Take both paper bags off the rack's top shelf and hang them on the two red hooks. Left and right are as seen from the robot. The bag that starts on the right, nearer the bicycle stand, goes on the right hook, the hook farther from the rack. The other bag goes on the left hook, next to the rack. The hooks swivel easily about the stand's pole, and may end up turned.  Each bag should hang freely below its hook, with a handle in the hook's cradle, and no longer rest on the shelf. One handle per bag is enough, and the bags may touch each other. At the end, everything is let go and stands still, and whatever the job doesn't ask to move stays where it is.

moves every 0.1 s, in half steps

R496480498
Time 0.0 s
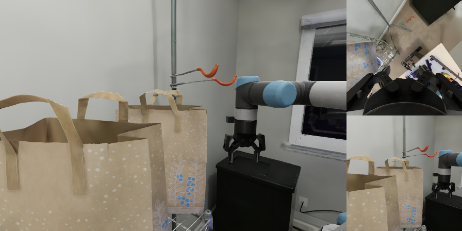C510 R564574412500600498600500503085

R495462496
R494412492504484499500
R494370487509466499500
R493330483514444500500
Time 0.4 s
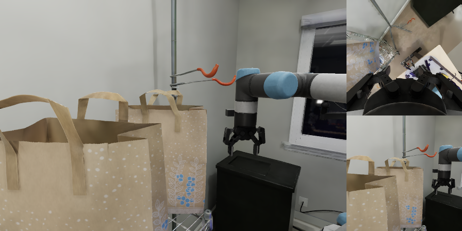C510 R563565412500600500600500509085

R491302480519426499500
R482288476524416500490
R470280474528408503490
R443288473529406504481
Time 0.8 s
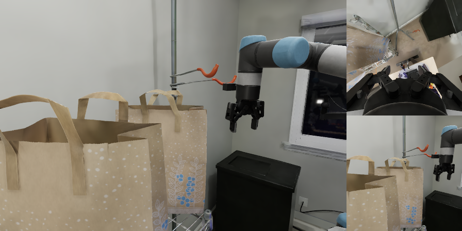C510 R561540410498600509591498540082

R417294474529406507481
R381318477528404510477
R351340480527400511482
R326372485523396513477
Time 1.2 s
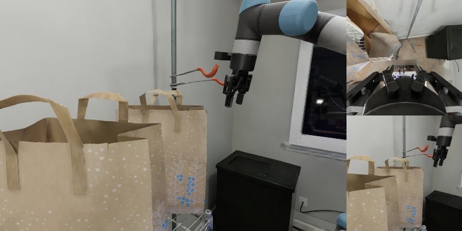C510 R548517407489598519568494573064

R309396492522392514481
R310424508517398515475
R315444523515402514479
R362468552511416512484
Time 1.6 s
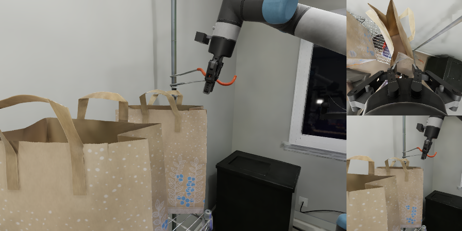C510 R526506408475595519532490594044

R406488578508428512489
R443506580506448508494
R468518575503464508500
R485518553501478504500
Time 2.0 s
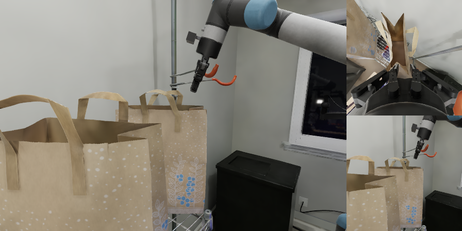C510 R517506417467593514509488599036

R492516534499488503500
R496512519
R500510510
R499508506
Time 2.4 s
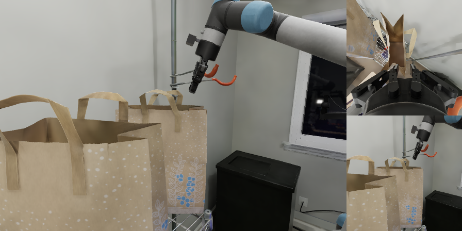C510 R516506419465593513505488599036

R501508504
R499506503
R501506502
hold
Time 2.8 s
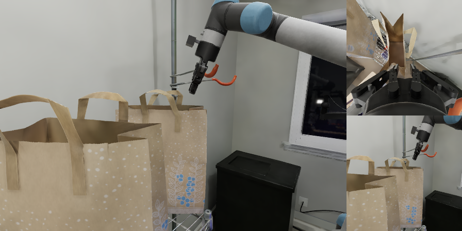C510 R516507420465593512505489599036

hold
hold
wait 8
R489514502
R482530505
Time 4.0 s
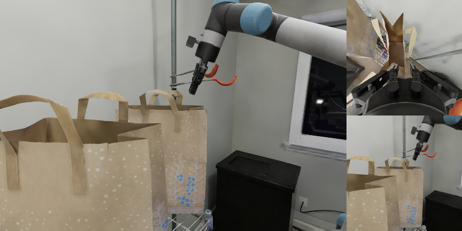C510 R516508420465593512505489599036

R468554510
R457578512
R454592514
R454600514
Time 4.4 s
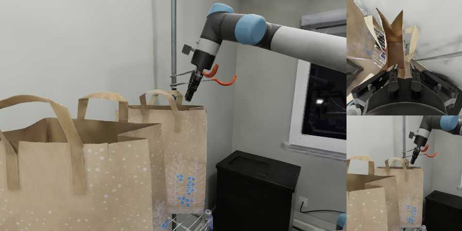C510 R512515421465593513505488599036

R462592511
R468582510
R478560503501500497464
R483542497501500497464
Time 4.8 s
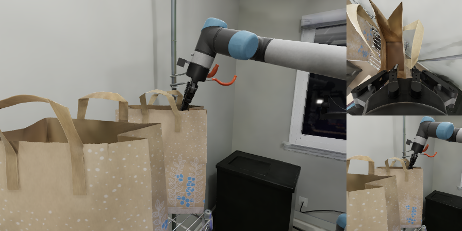C510 R508524423465593513505488599036

R489526495501500497464
R494516494
R495510496499500498472
R496508498499500498487
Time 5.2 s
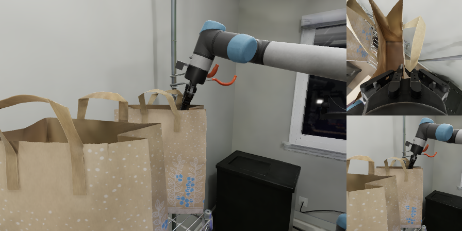C510 R508526422466593513505488599008

R497506499499500498492
R497506499499500498492
R497506499500500500492
hold
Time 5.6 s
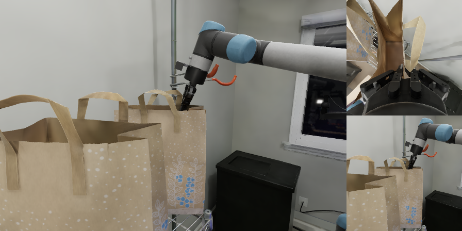C510 R507526422466593513506488599008

hold
hold
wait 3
R497484499
R494468502
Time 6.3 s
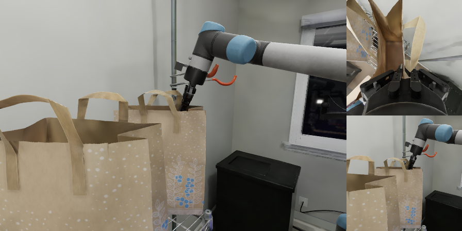C510 R507526422466593513506488599008

R496436493499506498492
R498410487500514500492
R532392462502528499492
R565380439505540497492
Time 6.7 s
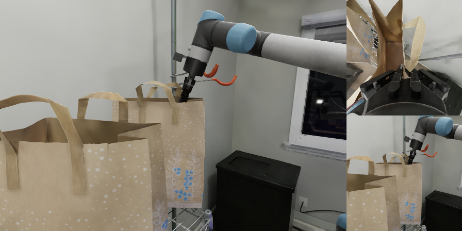C510 R507518420467593515511488599008

R615404434511554495492
R655430436517562493492
R684472462523568494492
R700508485525572495492
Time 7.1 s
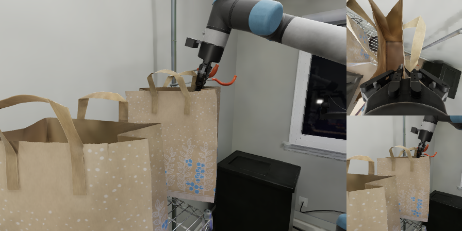C510 R524509413475593527534482592008

R705538514527572496492
R705558535528572498492
R702570552524570503492
R698578564522568507492
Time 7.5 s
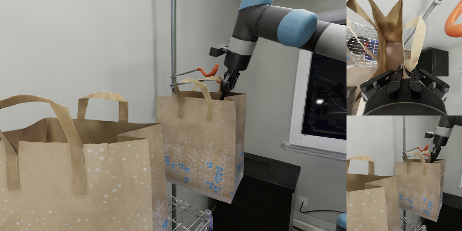C510 R548515417487589543559472576008

R696580575513568513492
R691580583508568516492
R688572593501572523492
R685564599496574527492
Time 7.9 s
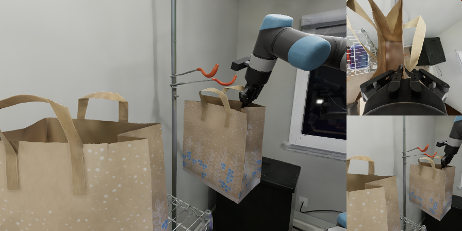C510 R571525427494587549579474555008

R683540610490580531492
R680520620485584534492
R665482630482588534492
R653452638480592535492
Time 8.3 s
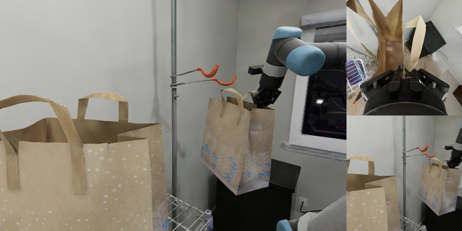C510 R592528441499590544596488526008

R629418644480590531492
R611394650480590528492
R574392645484578523492
R545396638488566518492
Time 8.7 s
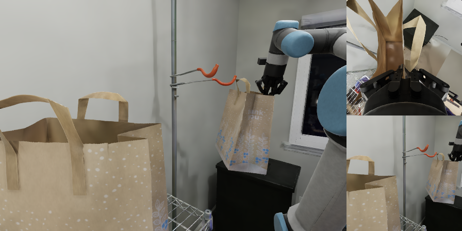C510 R605518459503593536600501490008

R514416606492548510492
R488434576497532507492
R483456546499520503492
R485472525501510502492
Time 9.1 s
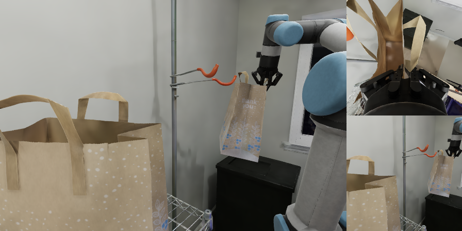C510 R605510470505594533596504474008

R491482511
R496490505
R498492501
R500494500
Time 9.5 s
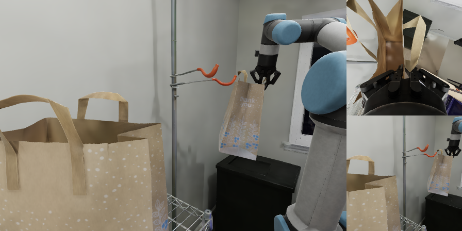C510 R604508471505594533596504473008

R500494500
R500496500
hold
hold
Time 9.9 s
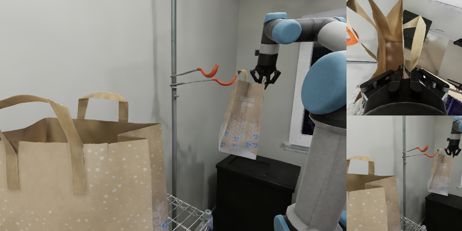C510 R604508471505594534596504473008

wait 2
R488502511497498499492
R476502521496496501492
R454502524
R433504526497496502492
R423518518
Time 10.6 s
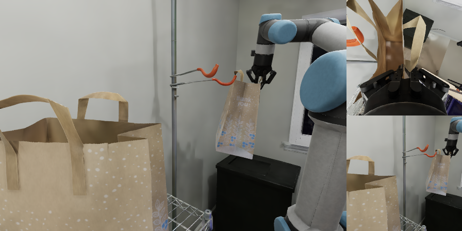C510 R599508473504595532596504474008

R417532513
R419548512501498502492
R423560511502496503492
R439562531502490503492
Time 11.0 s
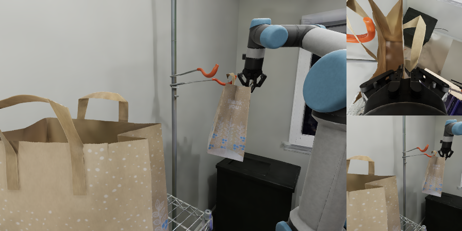C510 R590513475503594533597505475008

R455560552499484503492
R476548574499476503492
R492538592498470501492
R503526604500464500492
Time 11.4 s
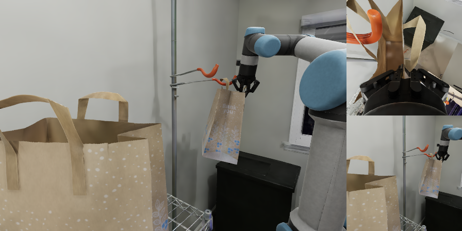C510 R586518483499595533598506484008

R510516611500462500492
R512508615500462500492
R512504618500462500492
R509504620500462500492
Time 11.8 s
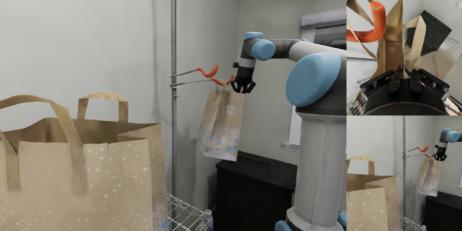C510 R587519496494594532600506500008

R506504619500462500492
R500504618500462500492
R496504619500462500492
R492504617500462500492
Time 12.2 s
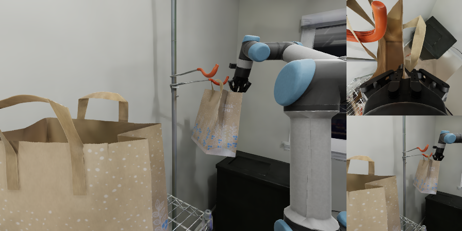C510 R586519510489594531599506516008

R487504617500462500492
R489504602500468500492
R489504587500472500492
R493504561498482501492
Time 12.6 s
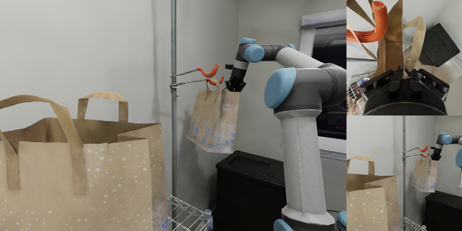C510 R585519523485594529595506529008

R497504538498488501492
R499504520498494501492
R502504511
R503504505
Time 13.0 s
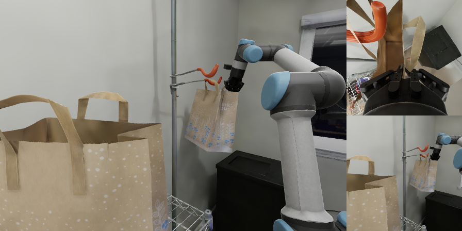C510 R584519526483594528594507533008

R503504505
R504504502
R504504502
R503504501
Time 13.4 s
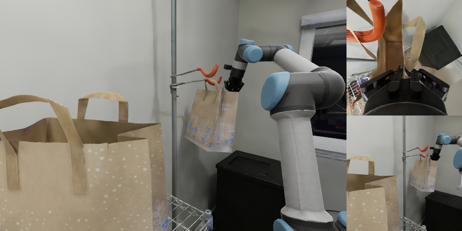C510 R584520526483594528594507533008

hold
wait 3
R502500499500500500528
R502500499500500500528
R504482492500500500528
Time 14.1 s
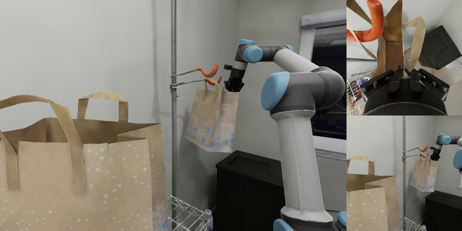C510 R585520526483594528594507533010

R505466487500500500528
R509434470502496499523
R512406453502494499508
R510382418504488499500
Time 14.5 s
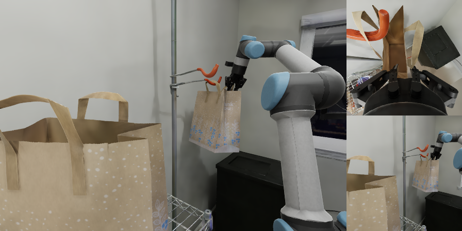C510 R586514523483595528594507534036

R506366387504482499500
R493374350507478500500
R479384323510474500500
R463408303510470500500
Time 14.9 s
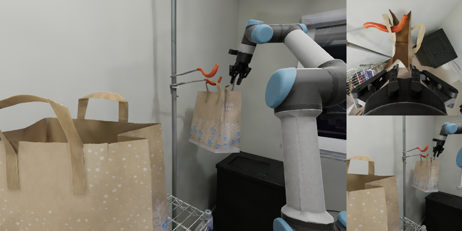C510 R586500508481594528591506542036

R451428292510468500500
R439452285510466500500
R428468283511466502500
R420480281511466502500
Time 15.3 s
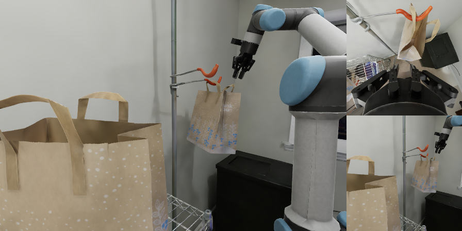C510 R579493483477593529584504554036

R414490283511466502500
R408498285511466502500
R403502285511468502500
R400508288512468504500
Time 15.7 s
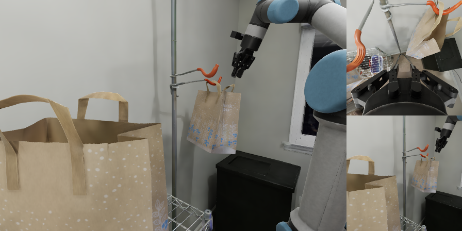C510 R569493458472592529576502565036

R397510290512470504500
R393514292512470504500
R393514295511470505500
R388516298511472505500
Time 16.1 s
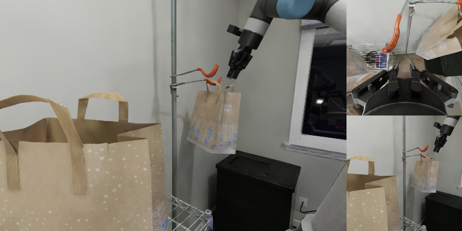C510 R556495434467590529567500574036

R386518299511472505500
R381518303511472505500
R379520304511472505500
R374520307509472506500
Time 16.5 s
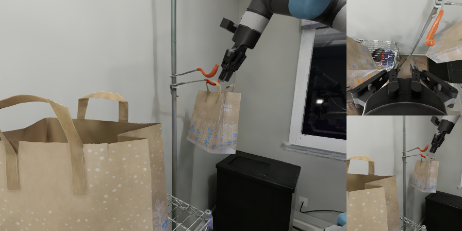C510 R541497411462588529558498581036

R371520309510470508500
R367522310510470508500
R363522312510470508500
R362524313507468507500
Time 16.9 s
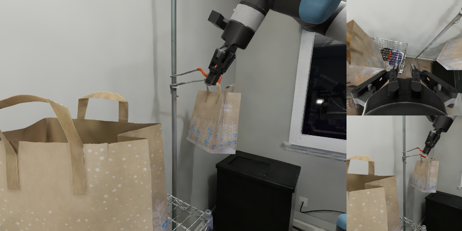C510 R525500389457586527548496588036

R360526317507468507500
R356530320507468507500
R353532322504470507500
R352536325504472507500
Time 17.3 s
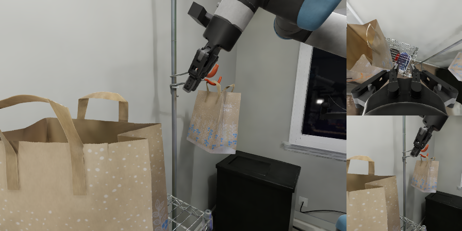C510 R508504368452584524536495593036

R350538328504472507500
R360538343504476507500
R370538358504478507500
R396534389503484505500
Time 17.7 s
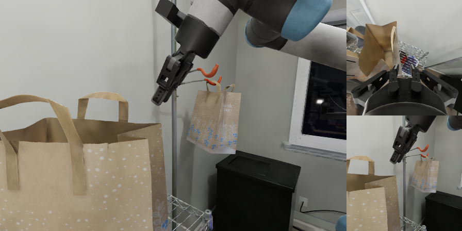C510 R491509350448583520527494596036

R419530420502488503500
R447520447502494503500
R469510468
R483502482
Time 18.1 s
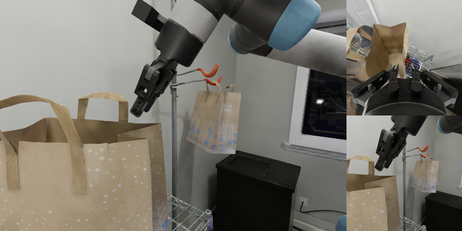C510 R483513343447582519524493597036

R492498488
R497494492
R499494496
R501494497
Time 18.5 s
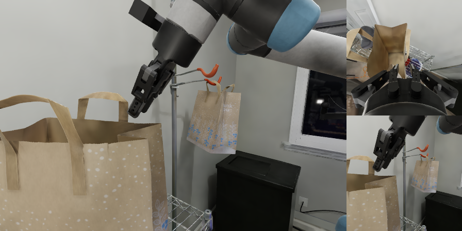C510 R482513342446582519523493597036

R502496499
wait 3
R491514508497498499500
R482528517
R469548521
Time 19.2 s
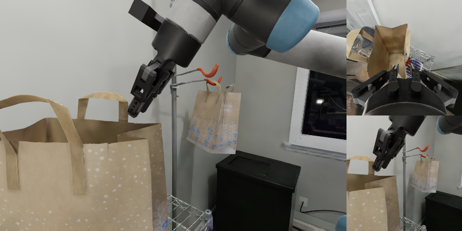C510 R481513342445582518523494597036

R456568525
R454572524
R456572520
R466556511499498498464
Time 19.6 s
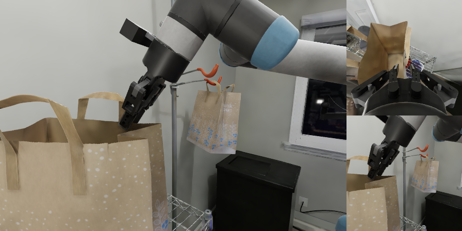C510 R476520344445582517523494597036

R475542502499500498464
R486528500499500498464
R490518500
R494512499499500498472
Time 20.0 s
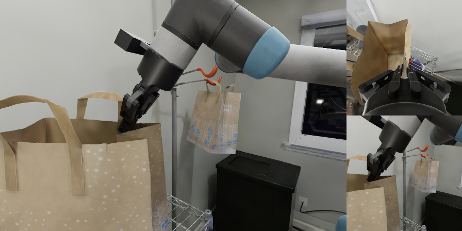C510 R474523344445582517522495597011

R497510499500500500487
R497510499500500500490
R498508501500500500491
R498508501499500498491
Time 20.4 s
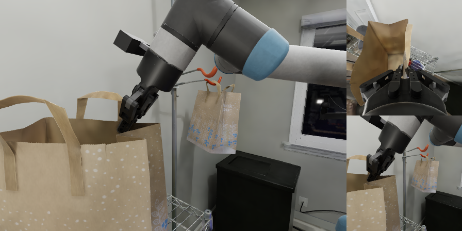C510 R474523344445582517523495597009

R500508500
R500506500
R500506500
R504490502
R508474504
R526454514499516498491
R545436523497532499491
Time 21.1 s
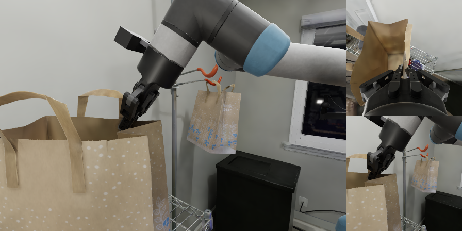C510 R475521345446582518524495597009

R576432538496560501491
R602432547494584502491
R618440553493604504491
R626450555494616506491
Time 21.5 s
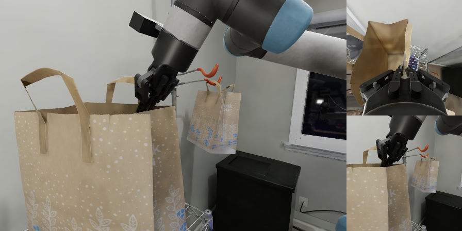C510 R485515350454583531553497585009

R631460554496622508491
R631466554496624508491
R631472551497626509491
R633476550498626511491
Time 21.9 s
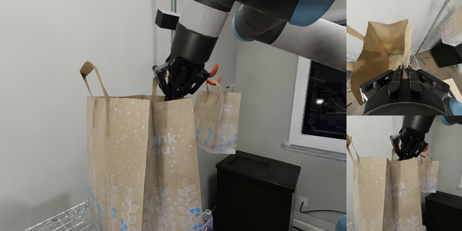C510 R501511356473583549588501547009

R633478550499626513491
R633482550499626513491
R632482556501626512491
R632484560501626512491
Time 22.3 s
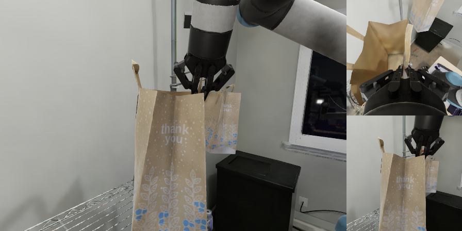C510 R516509362497583556600506496009

R631482568503626512491
R631482576505626511491
R630478586505626511491
R629478591507626510491
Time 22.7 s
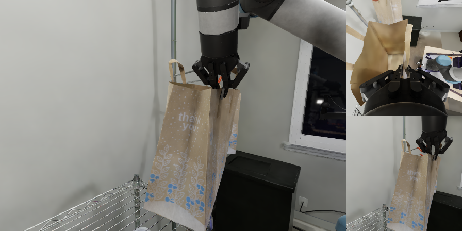C510 R532508371522583551584511447009

R621476597506618508491
R615478599507610507491
R591482588505584504491
R572486577504562502491
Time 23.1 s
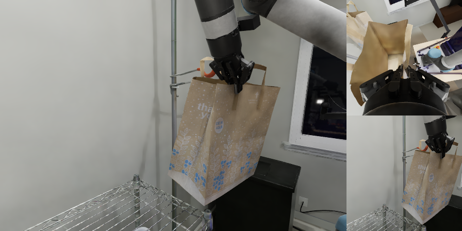C510 R545505383540583539552515416009

R546490554503540501491
R528492534501522502491
R515496519501512502491
R508496509
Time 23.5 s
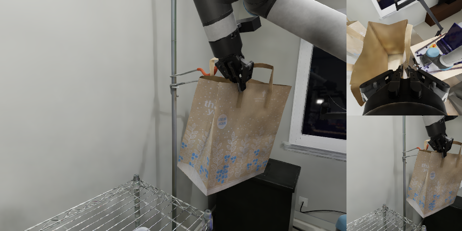C510 R549504388545582535541516410009

R505498504
R504496502
R503498501
hold
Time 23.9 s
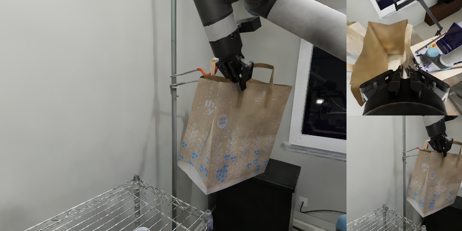C510 R550504388545583534540516410009

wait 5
R500498514
R500496529504500499491
R490498550507500503491
R482500566509498503491
R472514572512498507491
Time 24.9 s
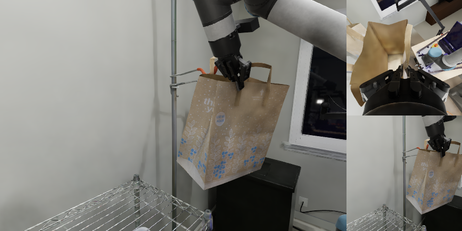C510 R549504393543582536540519410009

R464528575513498505491
R462544572514500507491
R462556569514500507491
R463560563513500508491
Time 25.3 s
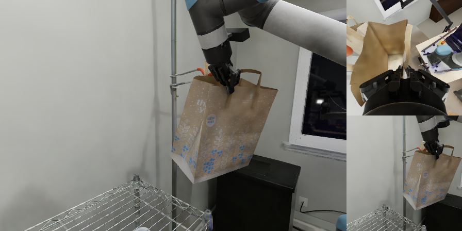C510 R545508401541581541540525412009

R465562560512500507491
R470560552509500506491
R472556548508500504491
R480552538507500503491
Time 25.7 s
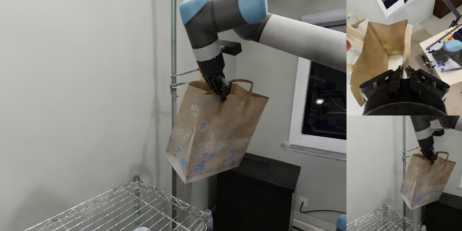C510 R541515408538581545539530413009

R485548527
R491536518
R495524511
R499516506
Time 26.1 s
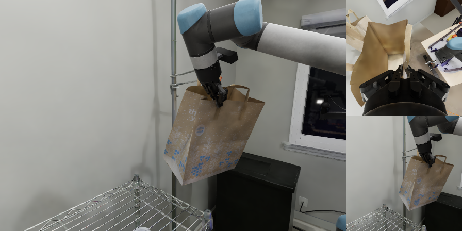C510 R539519410538580546538532413009

R501508504
R501506502
R501504502
R501504502
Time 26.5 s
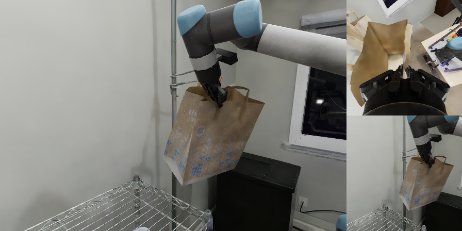C510 R539520411538580546538532413009

hold
hold
hold
hold
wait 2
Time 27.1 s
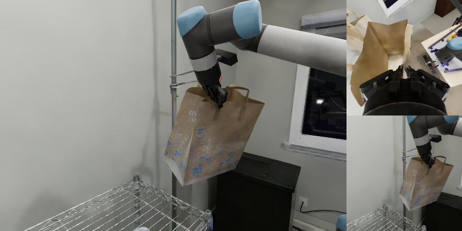C510 R539520411538580546539532413009

R499498498500500500525
R499498498500500500525
R493486493500500500525
R487472485500500500525
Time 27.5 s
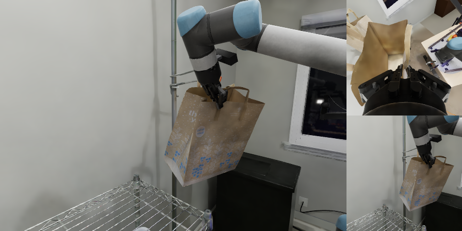C510 R539519411538580546539532413020

R475448471500500500531
R464426457500500500516
R455414448498500501540
R452406443498500501540
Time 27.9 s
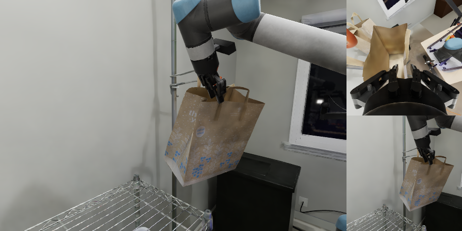C510 R536511406538580546538532413041

R459420450498500501540
R465434459500500500540
R477456472500500500534
R483474482500500500518
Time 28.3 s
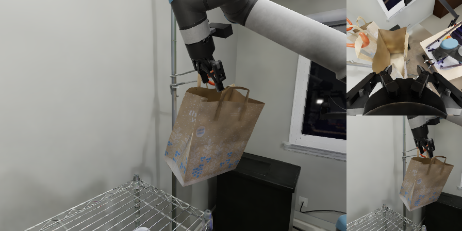C510 R532503401538580546538532413078

R491488490500500500509
R493496493
R495500496
R495500496
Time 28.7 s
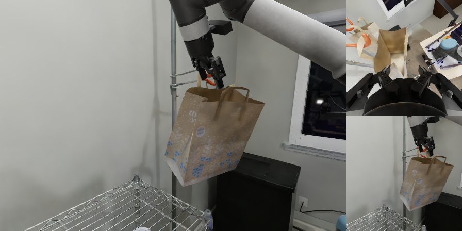C510 R531501401538580546538532413085

R496502498
hold
hold
hold
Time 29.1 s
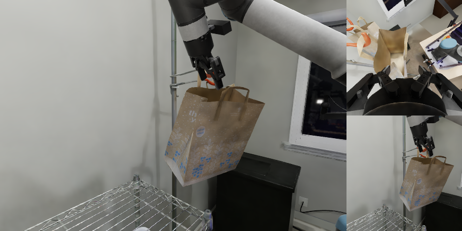C510 R531502400538580546538532413085

hold
hold
hold
hold
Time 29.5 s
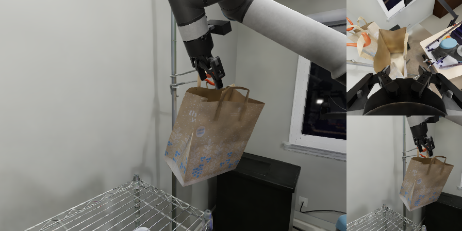C510 R531502400538580546538532413085

hold
hold
hold
hold
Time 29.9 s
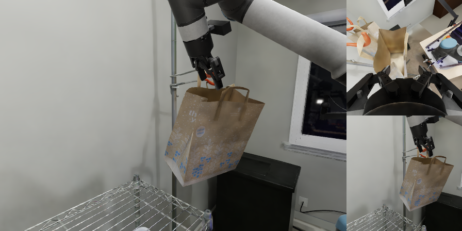C510 R531502400538580546538532413085

hold
hold
hold
hold
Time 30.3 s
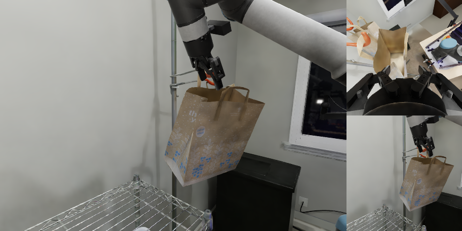C510 R531502400538580546538532413085

done
